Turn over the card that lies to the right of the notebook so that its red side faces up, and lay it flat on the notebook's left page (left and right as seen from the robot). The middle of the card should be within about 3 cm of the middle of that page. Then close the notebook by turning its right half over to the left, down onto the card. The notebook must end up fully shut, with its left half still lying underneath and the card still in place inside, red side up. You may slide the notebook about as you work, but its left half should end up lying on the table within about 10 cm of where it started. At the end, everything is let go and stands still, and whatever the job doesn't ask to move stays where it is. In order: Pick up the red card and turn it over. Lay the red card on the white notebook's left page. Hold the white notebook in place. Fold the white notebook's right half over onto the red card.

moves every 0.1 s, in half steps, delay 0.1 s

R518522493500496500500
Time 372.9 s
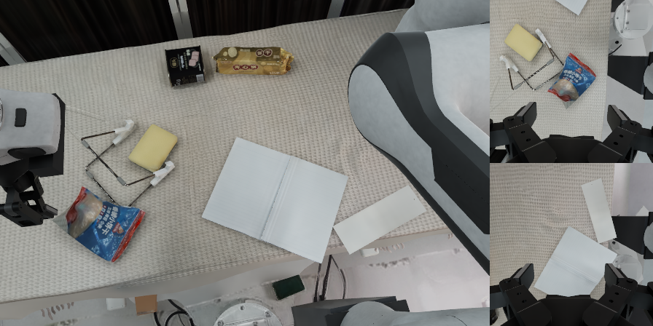C570 R552633313501600500515500401085e570548196 L429634290500600499513499401085e447548174

R537544484500492500500
R550560480500492500500
R528532489
R524528492502496500500
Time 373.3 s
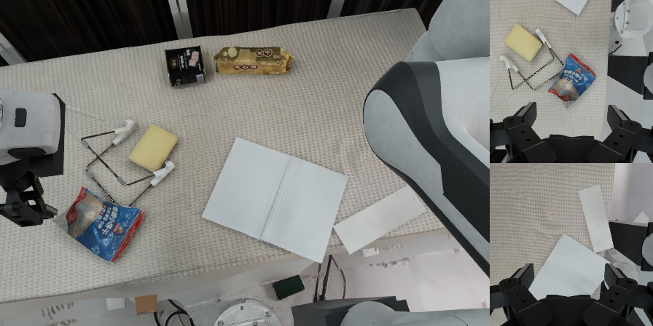C570 R559642310501600499520499402085e570548195 L429634290500600499513499401085e447548174

R532538489502492500500
R548560482500492500500
R528536491
R523530494502494500500
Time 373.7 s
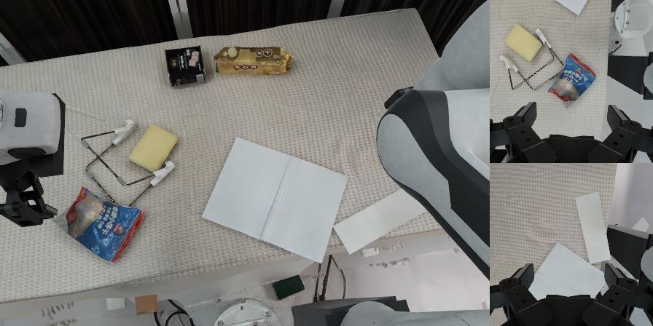C570 R566650308500600499524499403085e570549194 L429634290500600499513499401085e447548174

R530542489500492500500
R544564481500492500500
R526538492
R523532496502496500500
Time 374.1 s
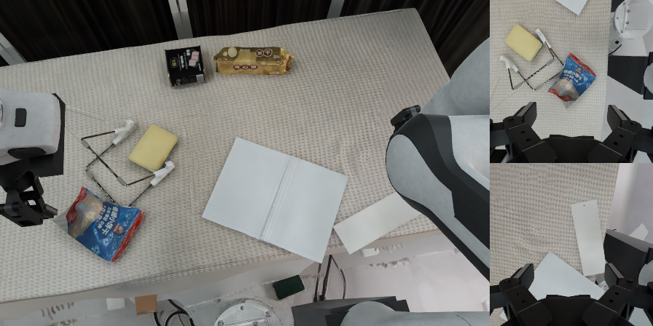C570 R572659305500600500529500404085e570548196 L429634290500600499513499401085e447548174

R530542491500492500500
R541566485500492500500
R524540492
R519534495500494500500
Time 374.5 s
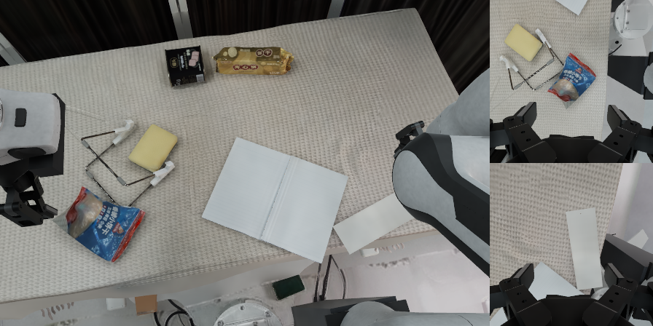C570 R578669302500600500533500406085e570546201 L429634290500600499513499401085e447548174

R526546492500492500500
R535568488500492500500
R521544494
R517536497502496500500
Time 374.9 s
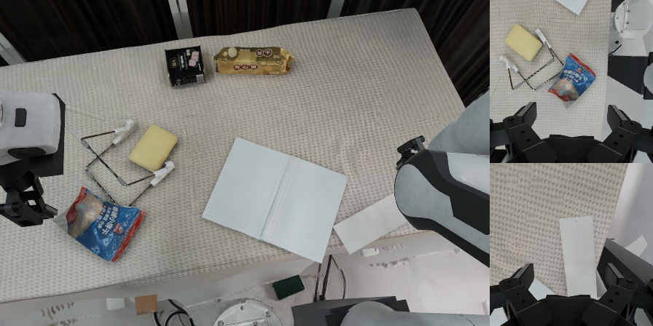C570 R583679300500600499538499407085e570543211 L429634290500600499513499401085e447548174

R519548495500492500500
R524568490500492500500
R517546497
R508528501502496500500
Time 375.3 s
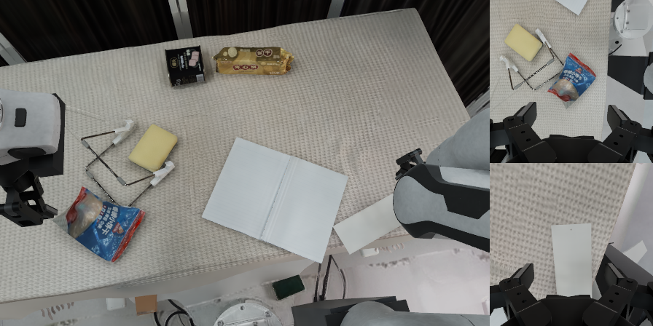C570 R586689299500600499542499409085e572541225 L429634290500600499513499401085e447548174

R504526501
R504536499500496500500
R504530501
R504520503500498500500
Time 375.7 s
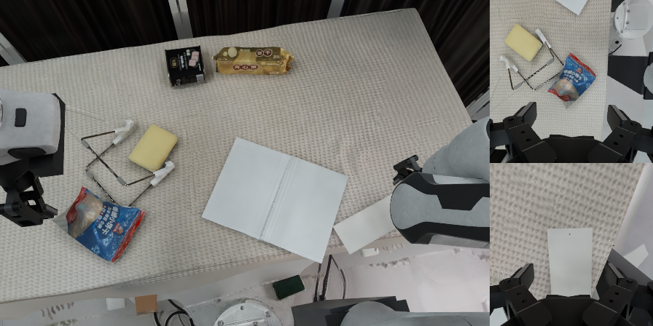C570 R587695298500600500545500410085e574541235 L429634290500600499513499401085e447548174

R504514501
R504516501
R504514503500498500500
R502516502
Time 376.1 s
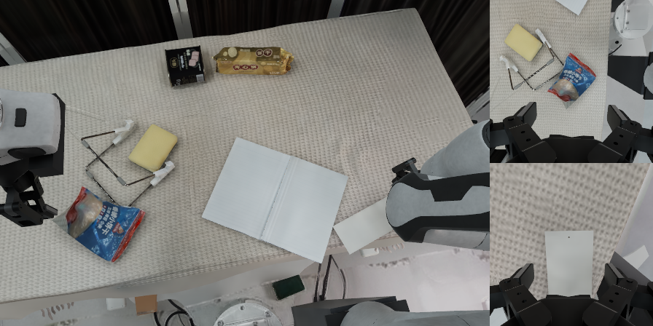C570 R588698298500600500545500411085e573541241 L429634290500600499513499401085e447548174

R502514500500498500500
R502510500
hold
hold
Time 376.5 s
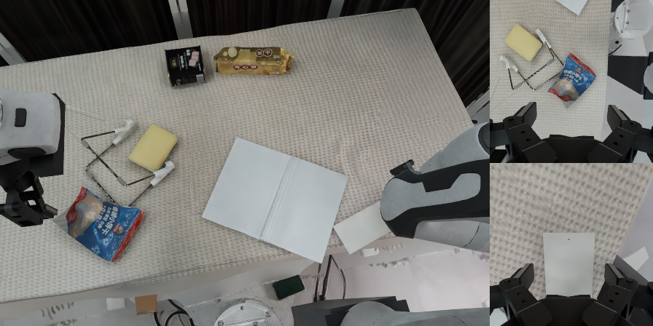C570 R588701298500600499547500412085e573542246 L429634290500600499513499401085e447548174

hold
hold
R502508500
R502514500
R502518502
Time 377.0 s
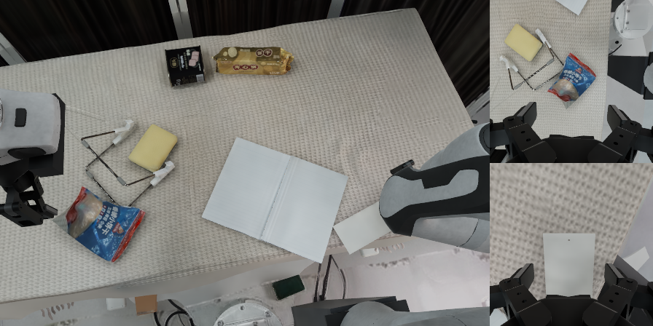C570 R588702298500600500547500411085e572542247 L429634290500600499513499401085e447548174

R500514502
R500510502
R500510500
R502510500
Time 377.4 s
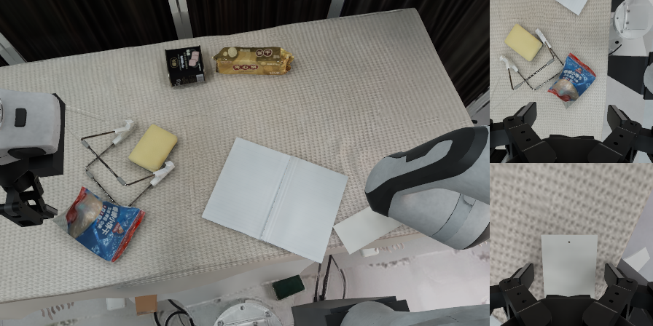C570 R588704299500600499547500412085e569543254 L429634290500600499513499401085e447548174

R502510500
R500506502500502500460
R500502500500502500460
R500500502500500500460
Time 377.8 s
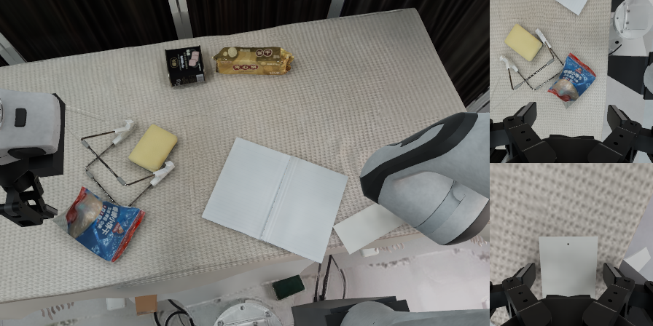C570 R588706299500600499546500411076e567544257 L429634290500600499513499401085e447548174

R500500500500500500469
R501498496498500500476
R500498500500500498476
R498498498500500500476
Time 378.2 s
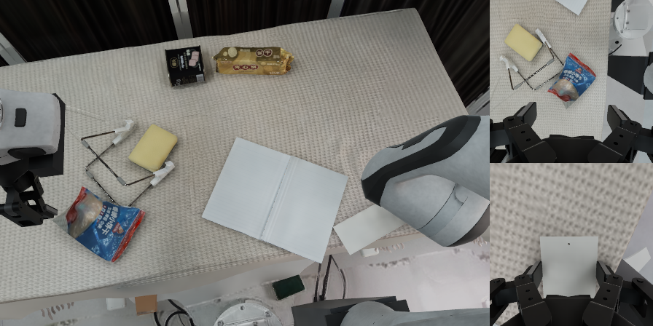C570 R588705298500600500546500411064e568544256 L429634290500600499513499401085e447548174

hold
hold
hold
hold
hold
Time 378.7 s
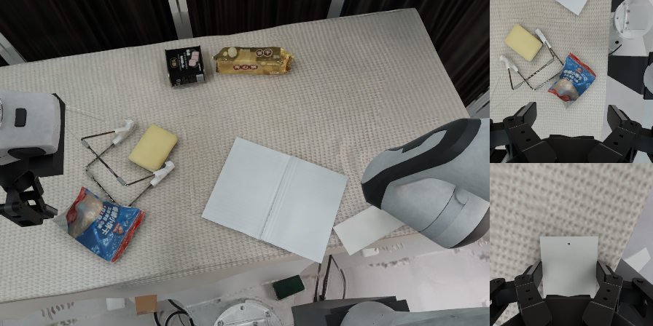C570 R588705298500600500546500411064e568544256 L429634290500600499513499401085e447548174

hold
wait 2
R502490502 L523508518491496494500
R500484500 L523508518491496494500
R498472498 L537512533483494491500
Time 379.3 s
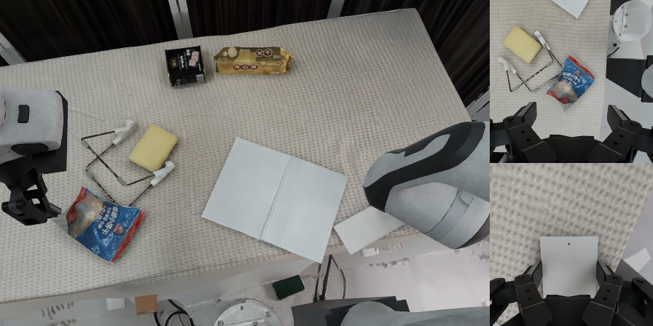C570 R588704299500600500546500411064e569543253 L432635291502600496515496401085e446547177

R499470496 L537508531483492491500
R495456517505496507490 L544512536482492489500
R488446534510492514490 L544512538481492491500
R478444543513490521490 L543512532480492488500
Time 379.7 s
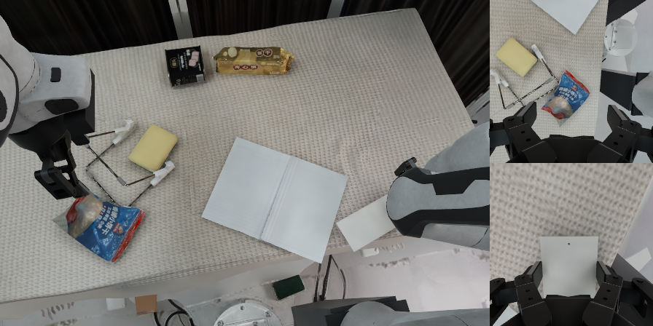C570 R588696301497600503548504412064e574541239 L440638298509598484519482403085e444542193

R487464526508492514490 L530504526487494492500
R483468525508492514490 L530506528487494492500
R472460534509490516490 L536508525483492491500
R464448542513490521490 L546514537480492488500
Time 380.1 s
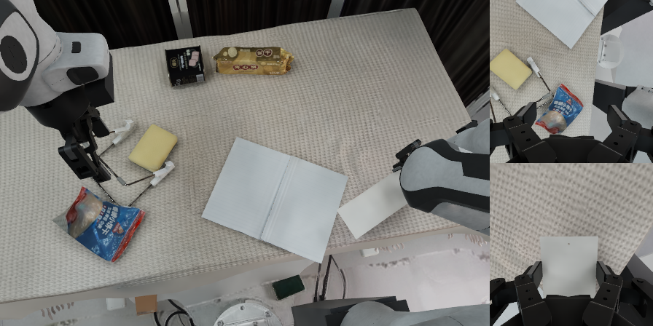C570 R584687308485598509553516417064e579541226 L447639303517595474523470407085e442540206

R479466525508494514490 L529510530487494492500
R476474522508494514490 L526504523487494492500
R460468531511490516490 L533502522483490491500
R450454542515490521490 L544512536478490488500
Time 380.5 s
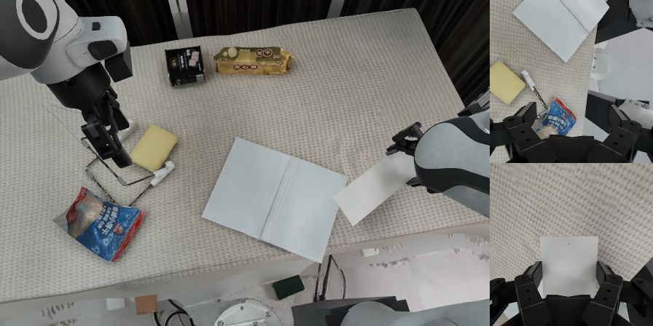C570 R578679314473595516555528422064e584543218 L454641308525590464525459413085e441541219

R474474522508494514490 L528514527487496492500
R470482519506494513490 L524506523487496492500
R457476527509490516490 L533500522483492491500
R443464537515488521490 L541510534478490488500
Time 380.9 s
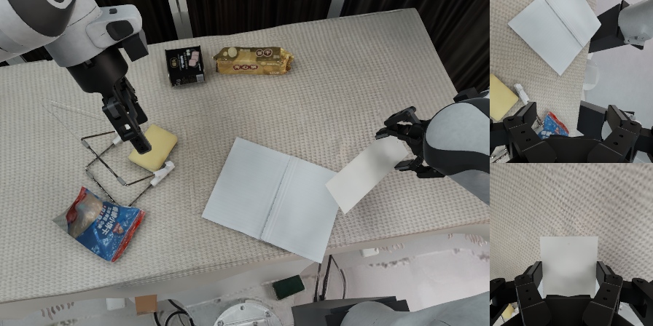C570 R570672320462590521556541428064e591546215 L461644314533583456526447419085e440543232

R446468531515490521490 L540518538478490488500
R442474528514490523490 L539508531478490486500
R442476530513490521490 L537504531480492488500
R442480530513490521490e546520528 L535508533480492488500
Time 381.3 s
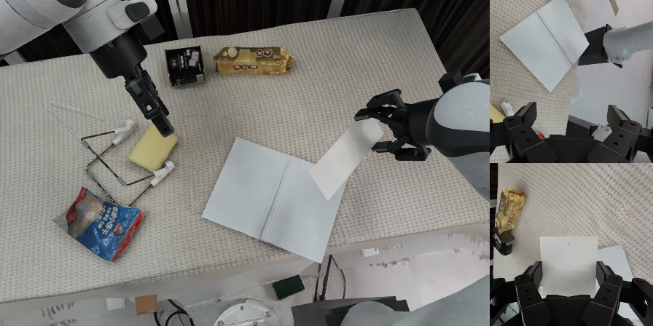C570 R557665327446580526554557438064e601551215 L469646320544572446526432431085e439549247

R442480528515488521490 L537510533478490486500
R445482525513490519490 L534506528480490486500
R445484525513490521490 L532506528480490488500
R439484524515488521490 L534506528478490488500
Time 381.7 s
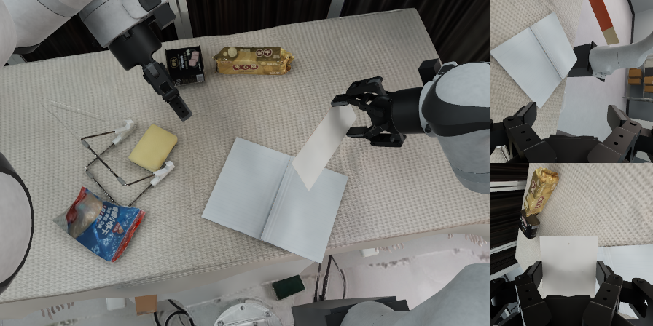C570 R545660332433569528550570449064e612556220 L476649326554558439524420444085e438558260

R445490523513490521490 L530506528480492488500
R445490523513492519490 L528510527480492488500
R441490522515488521490 L530504526478490486500
R448492519513490521490 L526504523480492486500
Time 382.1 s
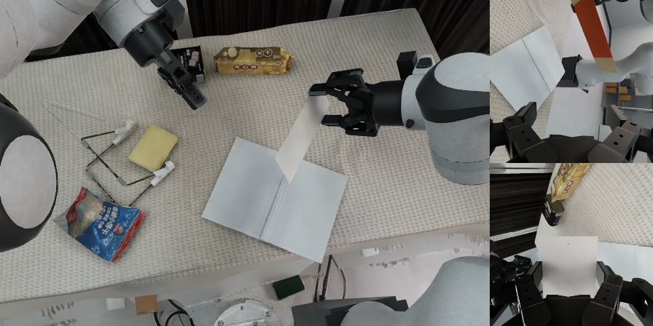C570 R533656336421554528542582461064e624566229 L483650331563543435520411459085e436566269

R450496520513490521490 L524506525478490488500
R444492520516488523490 L526502525476488488500
R451496516511492518490 L521502520482492489500
R450502518511492518490 L519506518480492486500
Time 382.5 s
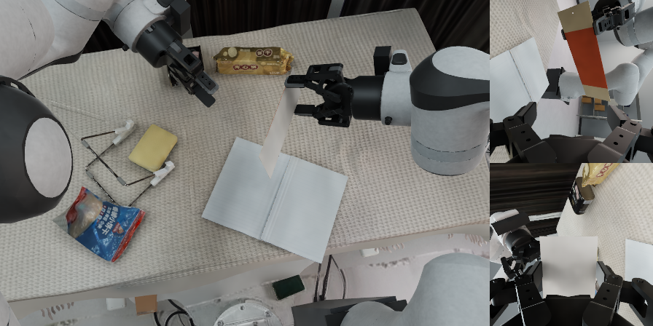C570 R521654339411537526531591474064e635582239 L488652335571527435513404475085e434576276

R449496513515488519490 L521500520476490486500
R457498513511490518490 L515502517482492489500
R467506512509492516490 L508504512485492491500
R470500507512490514490 L509494508483492491500
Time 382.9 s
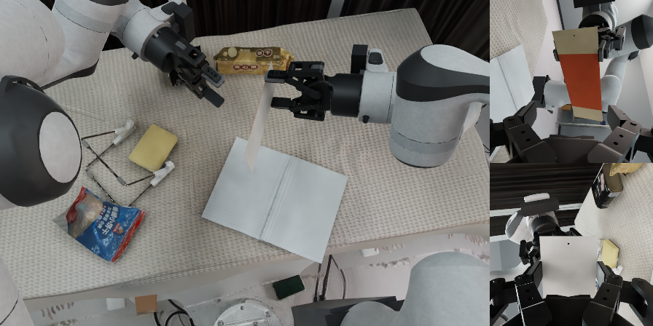C570 R511653342405523522519597484064e640598250 L492653339577511437506401490085e432584281

R468500509509490516490 L509498508484492489500
R474508510506494511490 L507506507487494492500
R485504505504496503490 L505500505492498497500
R489502502505496505490 L502494502
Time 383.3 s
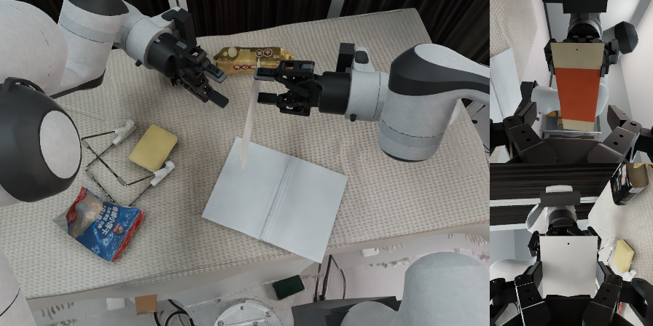C570 R506652343402512518510599492064e641609255 L493653340580500440500400500085e431587283

R488502500507494507490
R485504503506494511490
R483508505505494509490
R483506503505494509490
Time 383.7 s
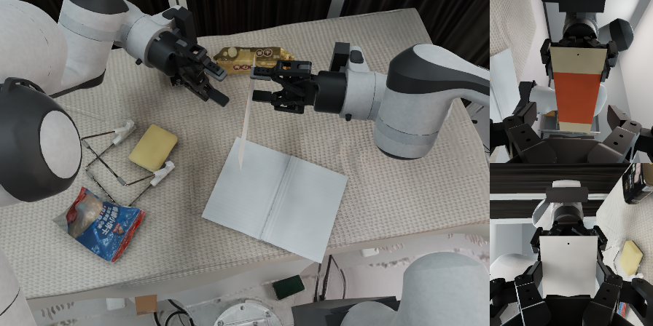C570 R503651344401505515504600497064e641614256 L493652340580500440500400500085e431588283

R485506503505494507490
R492506501503496505490e496504513
R496506501e497490508
R498506500
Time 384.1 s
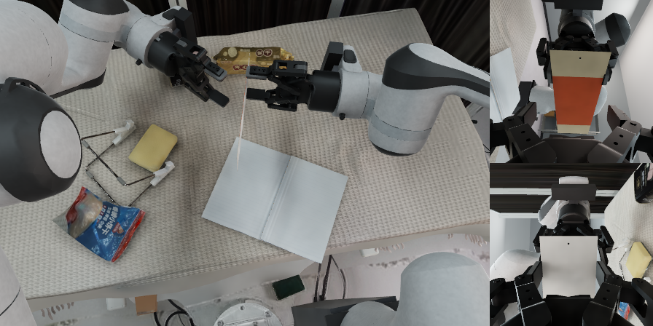C570 R501651344401499512499600500064e641619259 L493653340580500440500400501085e431588283

R498504500
R498506498
R498506498
R498504500
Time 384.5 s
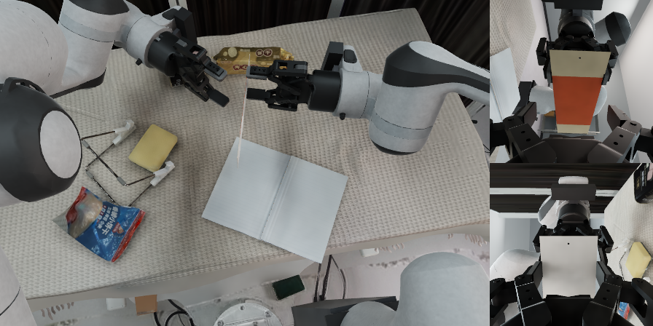C570 R501651344401499512499600500064e640618259 L493653340580500440500400501085e431588283

R498502500
hold
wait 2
L512498490
L523496484
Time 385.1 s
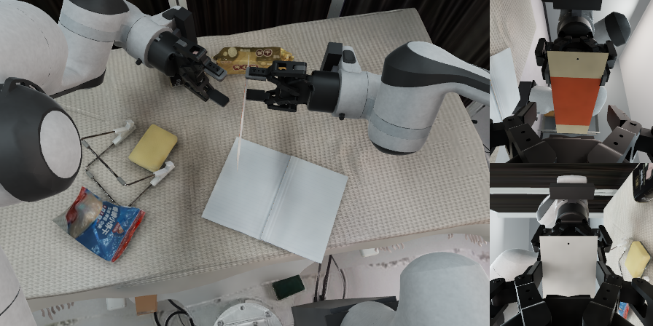C570 R501652344401500512500600500064e640617259 L494652340580500440500400501085e431587283

L528496481
L521496485
L514498488
L512500492
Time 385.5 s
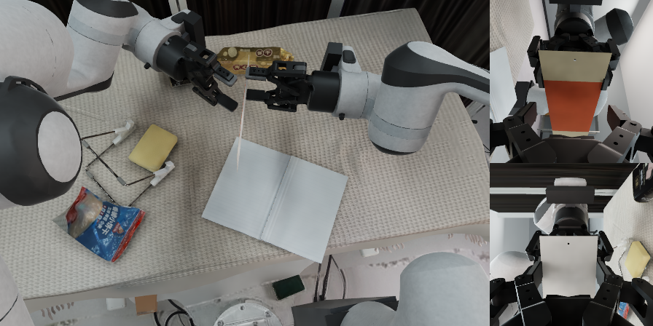C570 R501652344401500512500600500064e640617259 L498652336579500439500400501085e432585281

L511500496
L511500496
L512500492
L514500490
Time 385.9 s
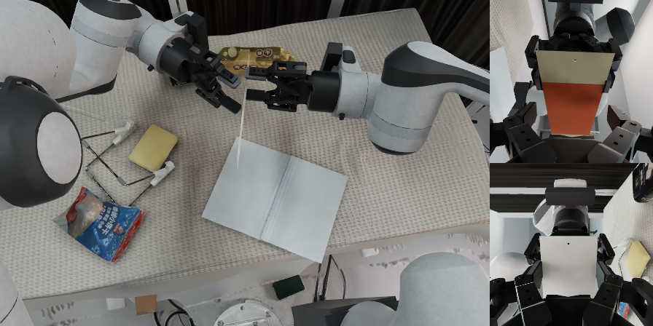C570 R501652344401500512500600500064e640617259 L500652335579500439500400501085e433583281

L512500492
L505500497502498500460
L500500500502498500460
L500498500500498500460
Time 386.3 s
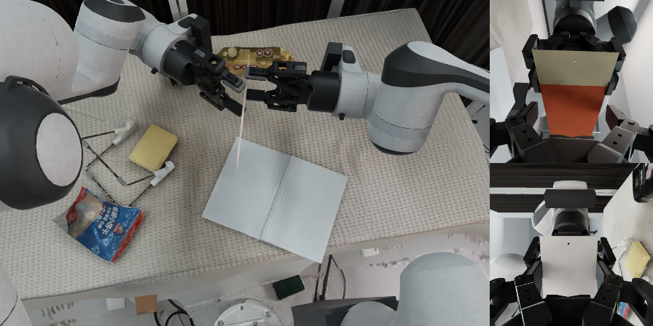C570 R501652344401500512500600500064e640617259 L501652334580500439500400500077e434582280

L502498500500498500467
L502498498500500500476
L502498498500500500476
L502500498500500500476
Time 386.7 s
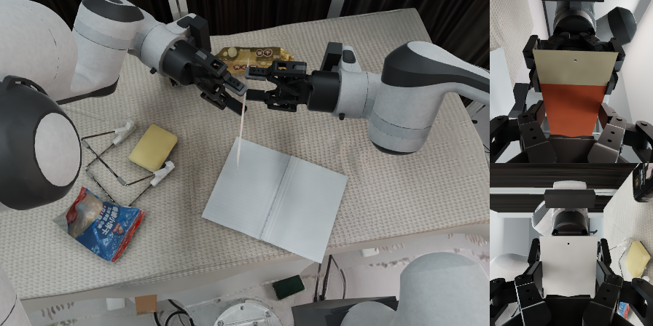C570 R501651344401500512500600500064e640617259 L501652334580500440500400500064e434582280

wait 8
R500500500500500500521
R500500500500500500521
R500500500500500500521
R500500500500500500513 L497500504
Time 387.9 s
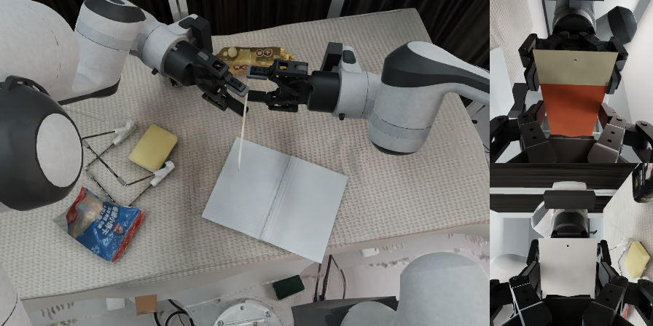C570 R501652344401500512500600500077e640617259 L502651334580500440500400501064e434582280

L493502505
L498500502
hold
hold
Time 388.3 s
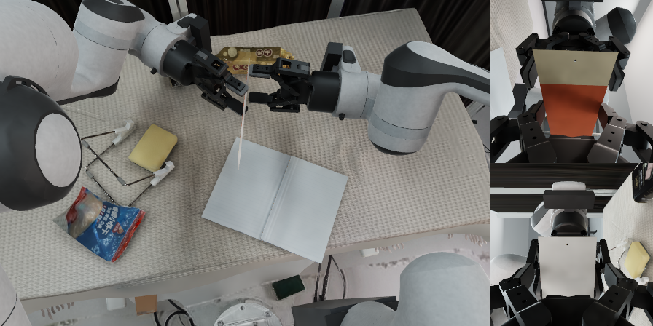C570 R501652344401500512500600500085e640617259 L501651334580500440500400500064e434582280

hold
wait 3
R525500496
R550500495
R561506476497504485465 L502512486503502515490
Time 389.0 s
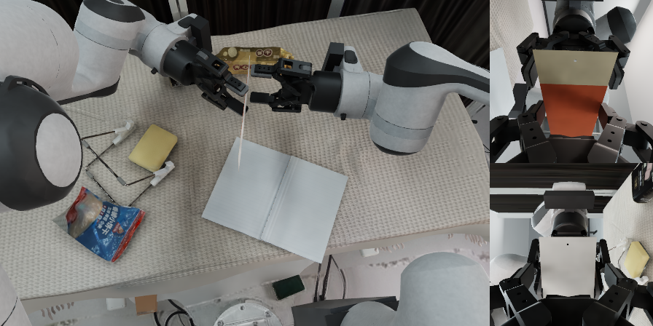C570 R504652344401500512500600500085e641615257 L501652334580500440500400500064e434581280

R552512458491506472465 L505524472507504530490
R536514445488506463469 L511526463512504537490
R538514456490506466478 L510526465512504537490
R545516461489508470489 L506536468510504536490
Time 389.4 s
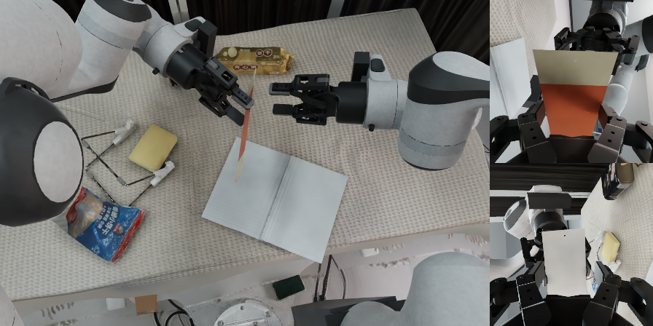C570 R514655337403520515519598494057e640597244 L502656329576520438521402495064e438574275

R544518457489508470500 L505538470508504534490
R543520455489506468500 L507536473510504534490
R542522457489506468500 L504536476510504536490
R542524459489506468500 L502536478510504536490
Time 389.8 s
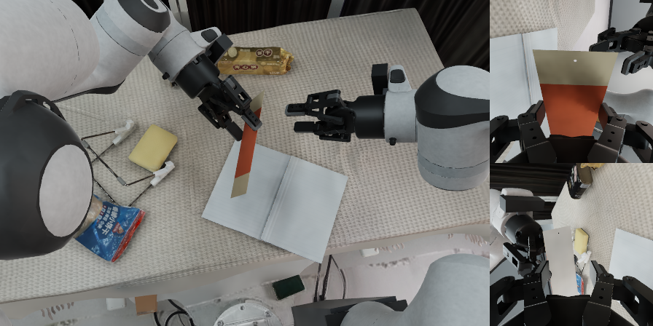C570 R524659328411542518540590485050e632578232 L503664323565543437546412487064e444566269

R542524459489508468500 L502540478510504534490
R542528459490508466500 L503542480510504534490
R542530459490506466500 L503540482510504536490
R540532460489506468500 L500540486510504536490
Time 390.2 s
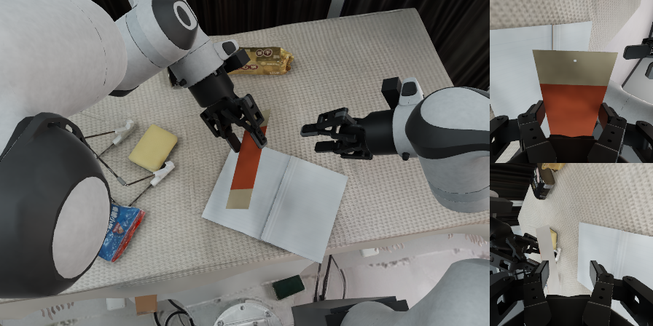C570 R533665320425564519559577476050e619562222 L504673319549562439567428480064e450562264

R539534462489508468500 L498542487510504534490
R537538464489508468500 L498542489510504534490
R537542466490506466500 L498542489510504536490
R534546469490506466500 L499540492510506536490
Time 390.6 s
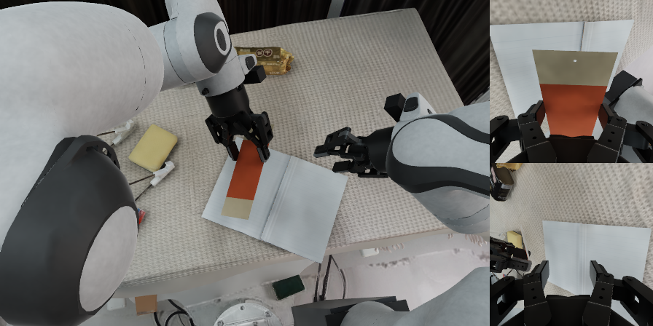C570 R541673313443580516574559468050e602551217 L504681317528577442582450473064e456561262

R534550471490508466500e299432533 L499542494510506536490
R528558470490508466500e324456544 L497544495510504534490
R530568467487510461500e346472558 L496544497510504534490
R526582466485510459500e379482584 L496540499510504534490
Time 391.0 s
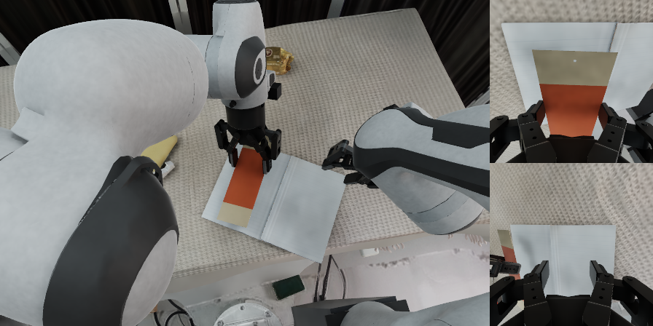C570 R547680309460591514582542462050e577542222 L504690315504585447591475467064e463563261

R521580473487508459500e414492596 L498536502509504532490
R509554485491506472500e454500575 L500524502506504521490
R502528500496504487500 L498518502502502511490
R504520503 L496516501501500506490
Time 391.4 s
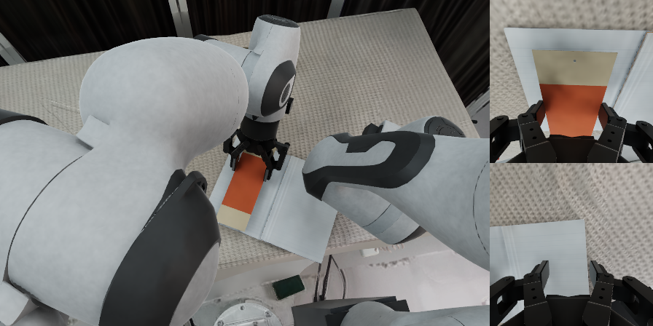C570 R550693304482598508587520455050e561540237 L504697315486587452593495464064e470567262

R505530497499502496500 L498518502501500506490
R502524500499502494500 L502514500
R500516502 L502510500503502505490
R500512498 L498508502
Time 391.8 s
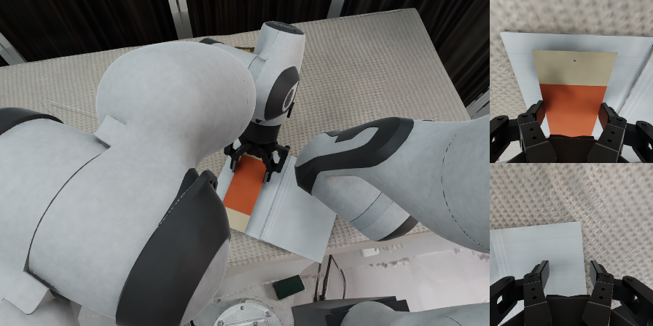C570 R551697304485599507587517454050e559541245 L503700315483586452593499463064e471569263

R502512498 L500510500
R502512502 L500512500
R500512502 L500510500
R500512500 L502510500
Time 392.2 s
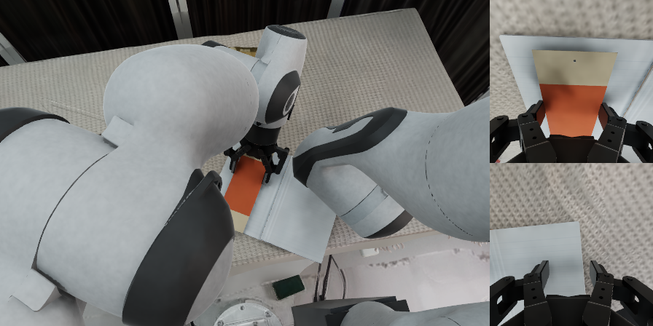C570 R551700304485599507587516454050e558542248 L503702315481586453593500463064e472570264

R500506500 L502506500
hold
hold
hold
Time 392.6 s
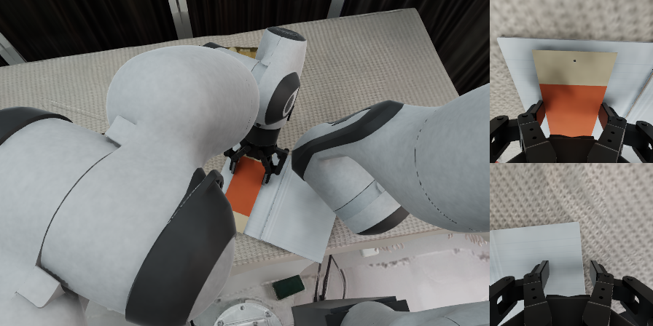C570 R551701304485599507587516454050e557543251 L503703315481586453593500463064e472570264

hold
R498506500 L502500500500500500521
R498510500 L500500500500500500521
R498512500 L499504496500500500521
R498510502 L497510493500500500514
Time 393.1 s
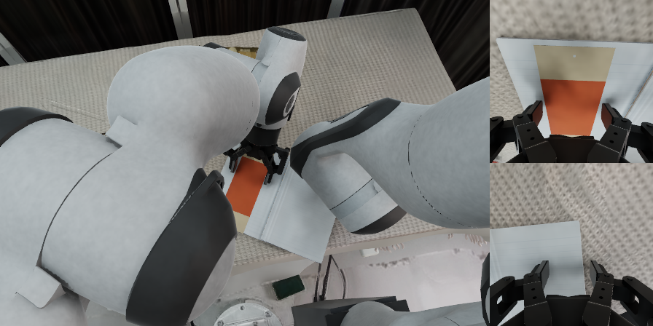C570 R551702304486599507587516454050e556543252 L503704315481586453593500463075e472570264

R498506502 L497510493500500500505
R500506502 L496506497
R498506502 L496504499
R496504501 L496506501
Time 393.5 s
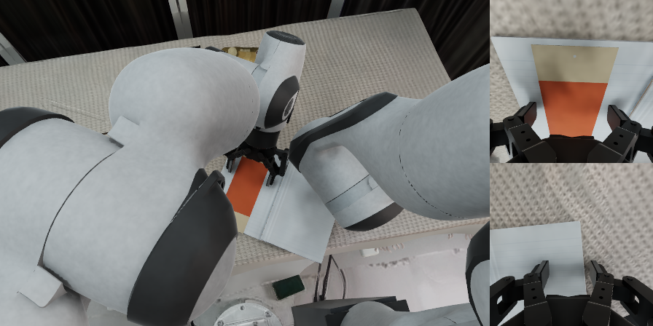C570 R550703304486599508587516454050e555544254 L503705314481587453593500463085e473570264

R493502503 L496508501
R489502506 L496508501
R487504506 L496508501
R491504505 L496508501
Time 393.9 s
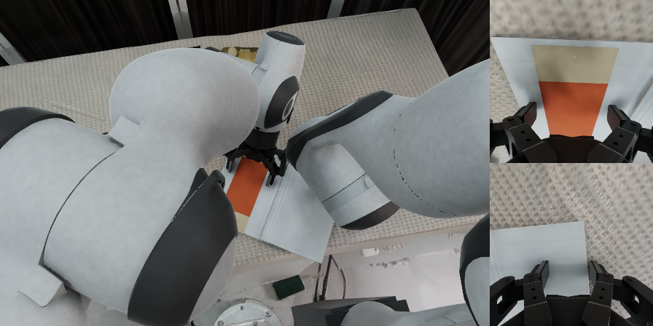C570 R549703305486599508588516454050e554544255 L503705314482587453593500463085e473570264

R491498503 L496508501
R491492503499500504500 L496508501
R491482503496500509500 L496508501
R493476503495500515500 L496508499
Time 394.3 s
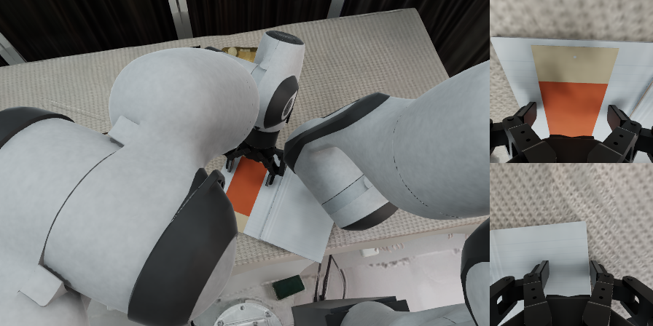C570 R548702305485599507587517454050e555544253 L503705315481586453593500463085e473570264

R495470503496502522500 L496508499
R493470503499504526500 L496508499
R493468503503504531500 L496508499
R493466505504504535500 L496508499
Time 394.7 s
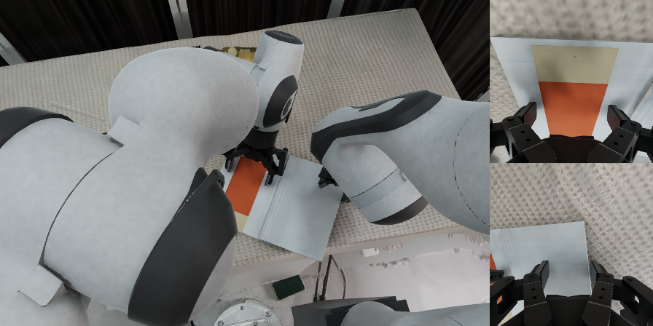C570 R548696305470595506583529452050e561541245 L502705315481586453593500463085e473570264

R491468505508504536500 L496508499
R491468505510504534500 L498508500
R489472504505500527500 L498508500
R487476504498494524500 L498508498
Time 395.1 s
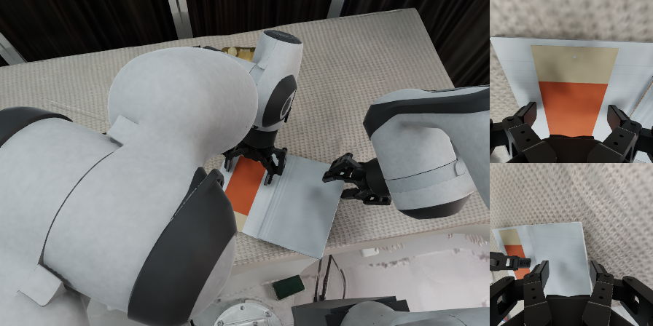C570 R548690306449585512572550452050e566540239 L502705315481586453593500463085e472570264

R483480505489484516500 L498508498
R481482507484478511500 L500508498
R476484508482476507500 L500508498
R474482508486476508500 L503508496
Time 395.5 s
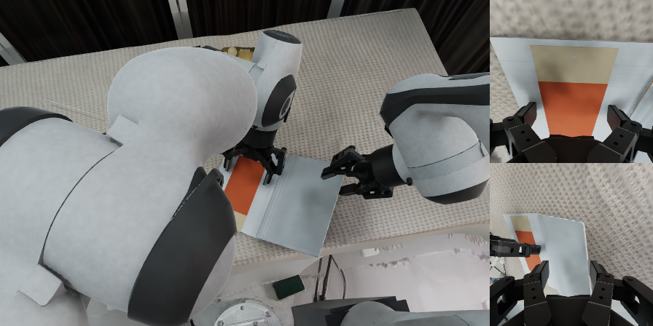C570 R546686307440580500572554456050e567540240 L501705315481586453593500463085e472570264

R473482505495476505500 L505506497
R475484506501478504500 L505502495
R487492502502486500500 L505502497
R494490499504496501490 L505502497
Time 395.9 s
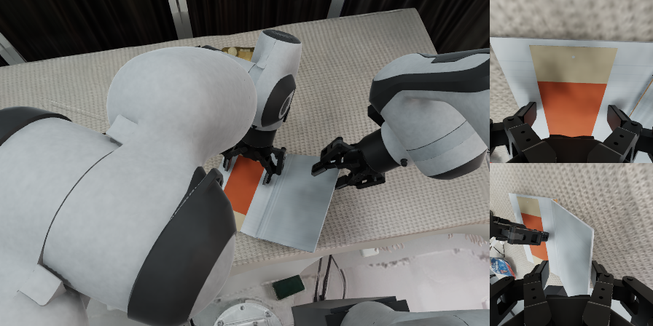C570 R540683308439578488577555467050e566541242 L501705315481586453593500463085e472570265

R496488497506502499490 L503502496
R493486495508506499493 L503502496
R491490492506506499500 L503502496
R491490496506504499500 L503502496
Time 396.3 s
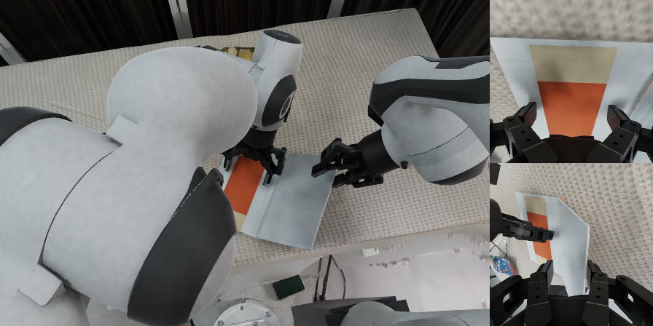C570 R540681307439579492577556468040e567540237 L501705315481586453593500463085e472570264

R492490499506504499500
R496494499
hold
hold
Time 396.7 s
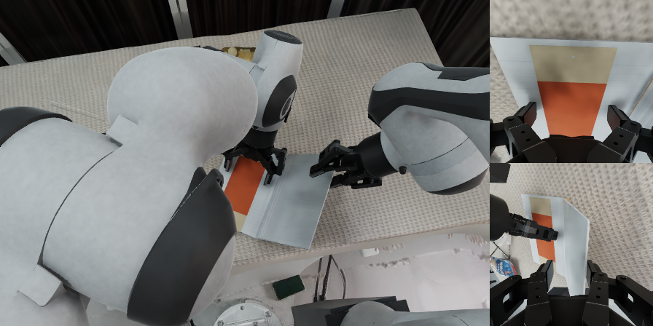C570 R538679307439579495576556469040e567540233 L502705315481586453593500463085e472570264

hold
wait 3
R493494503504504491485 L500478498
R485486505507508481485 L500452498
R473478503508508479488 L480434500501498494500
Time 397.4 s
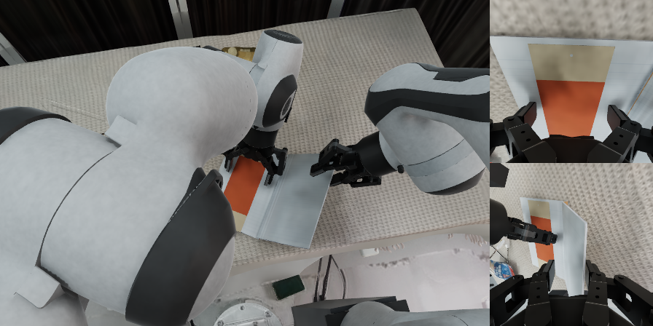C570 R538679308443582498578554468032e567540231 L502703315482587453593500463085e471569263

R471478503505504485500 L457434504502498488500
R478484508504502487500 L442444504503498482500
R486490508502502490500 L463466502504498489500
R479488506502504488500 L468466494504500491500
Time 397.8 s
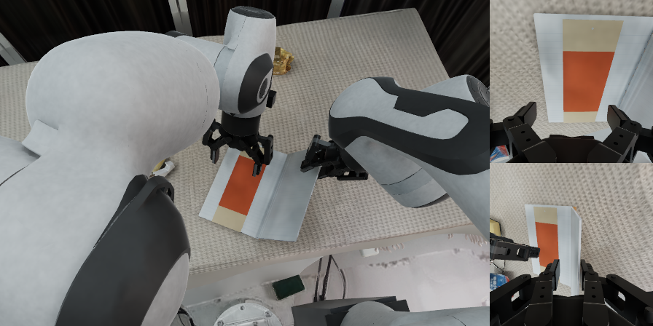C570 R532675310452588503583546468025e565540222 L495691316490589455593492465085e464560257

R472486511500506486500 L461462491502500488500
R461482515501506482500 L440448493503498484500
R474488510500504488500 L454460496502498488500
R478494510498502487500 L465468490504498491500
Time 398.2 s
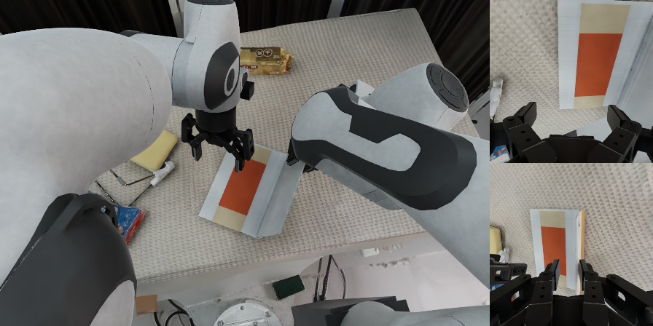C570 R525672312461592506586538465025e563541220 L486683315499590457593484465085e457553251

R469496513497502481500 L462468487504500487500
R454492520496504477500 L439452487505498483500
R471494513499504484500 L451462491502498488500
R483504513497502483500 L463472489502500490500
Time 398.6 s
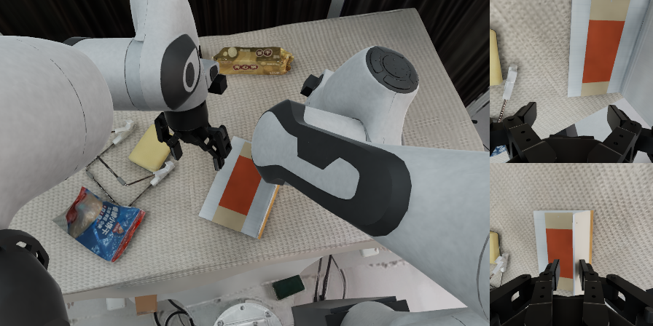C570 R517670315473596505589527463025e559540223 L477675313509591460591476466085e450548243

R475514516496502479500 L464470487502500488500
R454516520492500476500 L440454483503498484500
R473510517495500485500 L452462485502498488500
R485512516497500483500 L464470487502500488500
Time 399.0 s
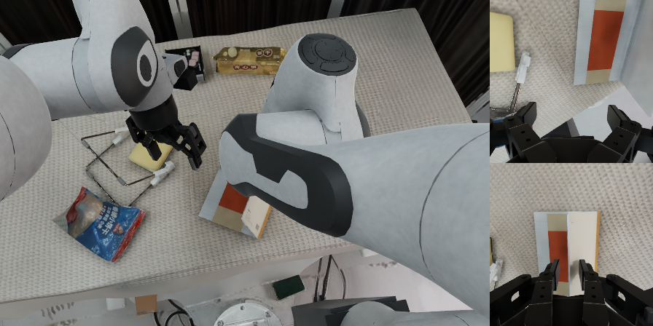C570 R510673318485599501592514463025e555540231 L467669310518591462589469467085e445544235

R479516513498500477500 L460470485502500486500
R461524513497500473500 L436456481503498484500
R479514517497500481500 L454466484502498488500
R489514516495500483500 L466472486501500494500
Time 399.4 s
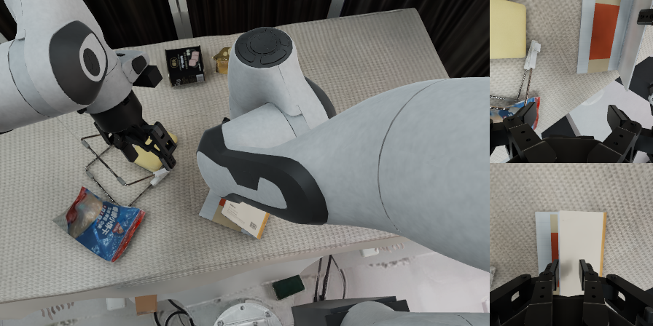C570 R504677320500600499593500463025e552542242 L458662308527589464586461467085e441542228

R485516514494500479500 L460472485501502496500
R471524515490500474500 L436456481501500494500
R483516515495502483500 L452466483
R494514513495502483510 L460474483
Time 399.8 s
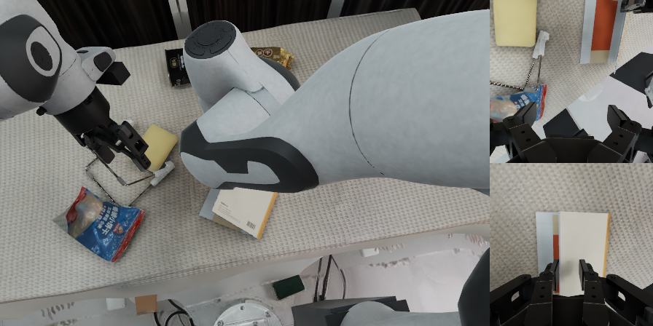C570 R499681322513599494592485464025e551545255 L449656305531589466585458467085e438541222

R499514506494500477510 L454472482
R488522508490500474507 L435456478
R492516513495500483500 L452464483
R498512514497500483500 L462474485
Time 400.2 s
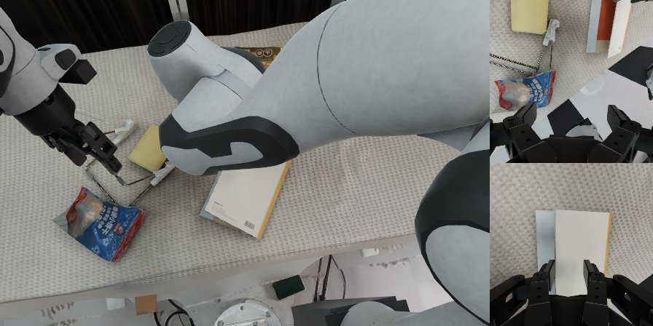C570 R497685323527596488589471465035e549550267 L439649302531589466584458467085e436540217

R496514509496500479500 L454474484
R486522510492500476500 L433458478
R494518513495502483500 L453466481
R498512514497502485500 L460472483
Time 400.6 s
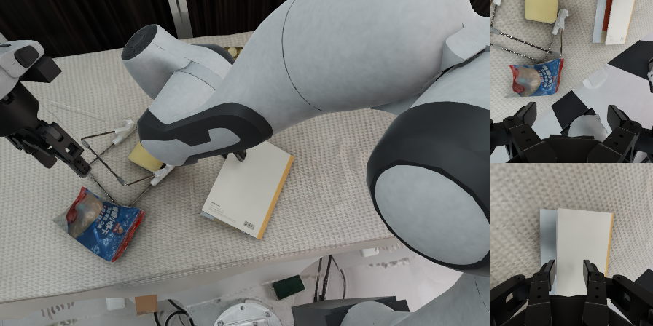C570 R494689323539591483584457467035e544557276 L429644299531589466584458467085e435540213

R498514510497500483500 L454472482
R492526509495500481500 L433460476
R494520511498500487500 L453468479
R498520514499500492500 L486488489
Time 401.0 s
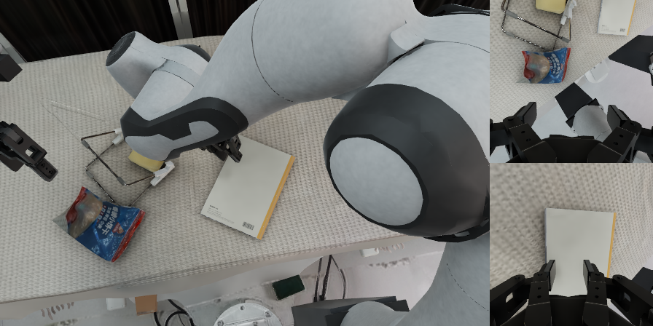C570 R492694324548585480579448469035e539564283 L419638295531589466584458467085e434540211

R498524512499500492500
R495532507499500492500
R494526511 L494496499
R498502514e500510510 L496496497
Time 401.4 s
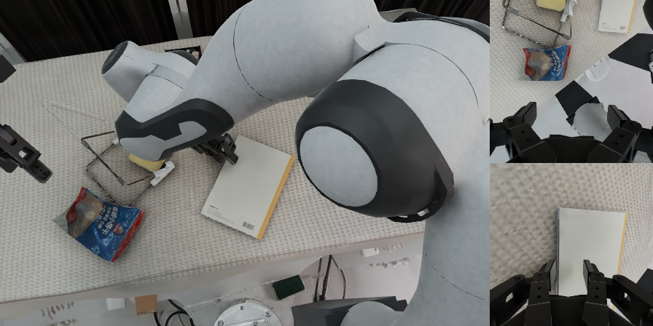C570 R490700325552583479577444470035e535570287 L419637295531589465584458467085e434540210

R496494511e503506507
R494498509
R494500511
R494494509
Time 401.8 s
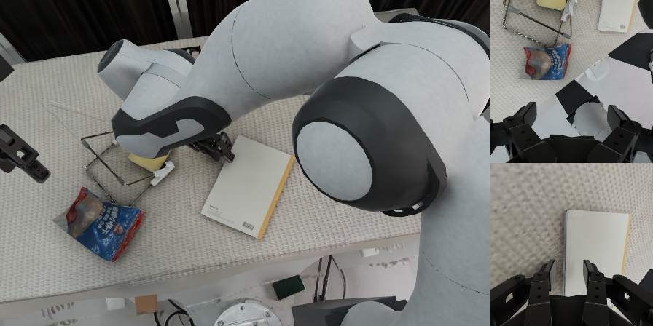C570 R488700326551583479577444470035e534572288 L418637295531589465584458467085e434540210

R497490508
R501486506
R505484505
R505480505
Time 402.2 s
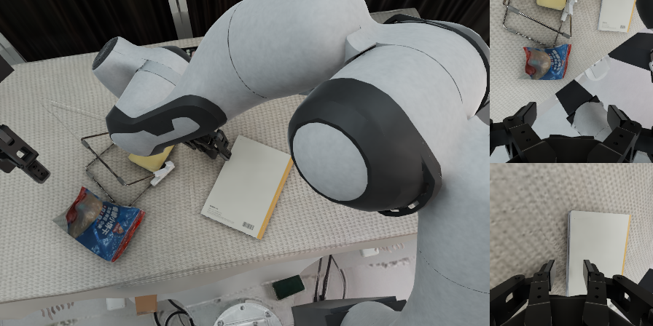C570 R487698327552583479577444470035e534572288 L418637295531589465584458467085e434540210

R506480503
R506482503
R506486503
R506490503
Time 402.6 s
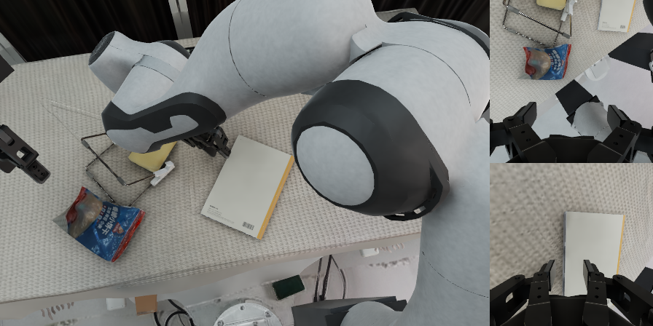C570 R486695327552583479577444470035e534571287 L418637295531589465584458467085e434540210

R506494503
R508496503
R508496503
R506498503
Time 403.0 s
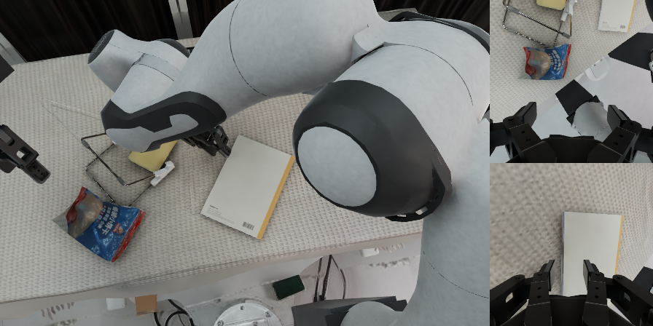C570 R487695327552583479577444469035e534570287 L418637295531589465584458467085e434540210

hold
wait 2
R500454500
R500410500
R500400498500500500540
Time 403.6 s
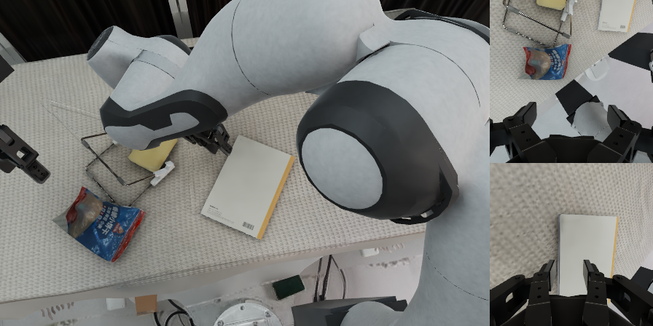C570 R487689328552583480577444469035e535569286 L418637295531589465584458467085e434540210

R501430496498500500540
R501460496496500501540
R500454500498502502537
R500460500500502500528
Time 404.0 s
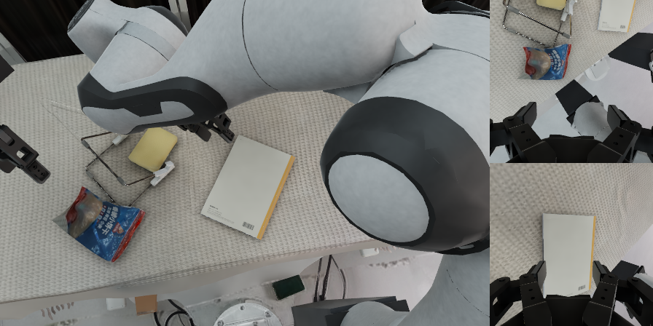C570 R487674328552583480577444470062e538562280 L418637295531589465584458467085e434540210

R499486496500500500519
R498512498498500500509
R500508502
R499500504
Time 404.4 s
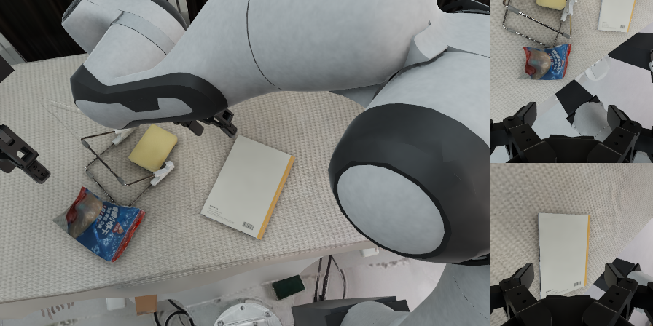C570 R487671327552583479577444469085e538560278 L418637295531589465584458467085e434540210

hold
hold
hold
hold
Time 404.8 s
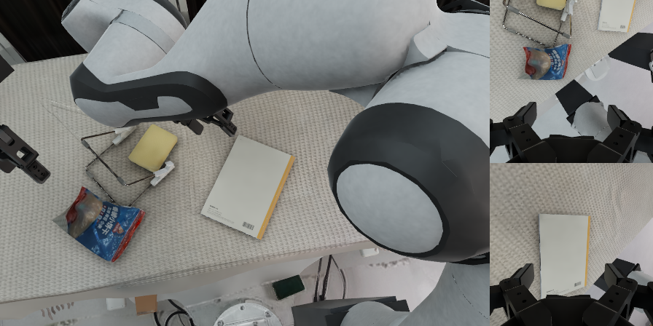C570 R487671328552583479577444469085e538560279 L418637295531589465584458467085e434540210

hold
hold
hold
hold
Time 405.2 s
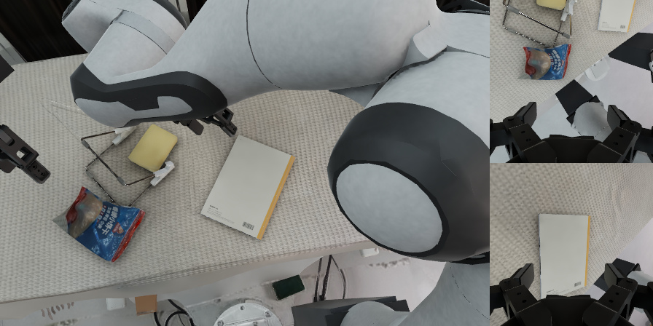C570 R487671328552583479577444469085e538560279 L418637295531589465584458467085e434540210

hold
hold
hold
hold
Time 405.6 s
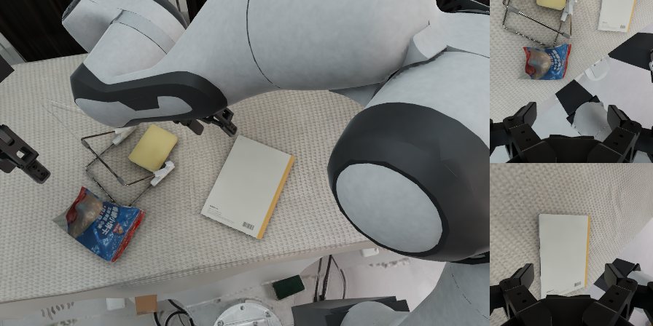C570 R487671328552583479577444469085e538560279 L418637295531589465584458467085e434540210

hold
hold
hold
hold
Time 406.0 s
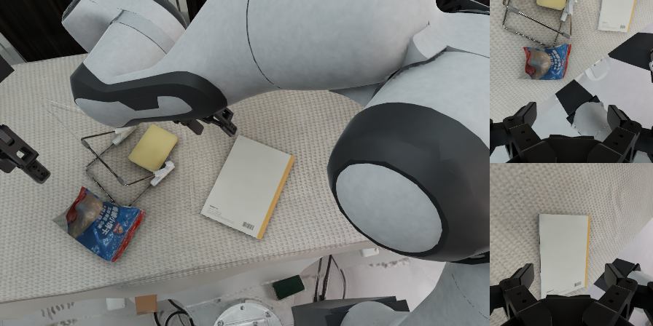C570 R487671328552583479577444469085e538560279 L418637295531589465584458467085e434540210

done
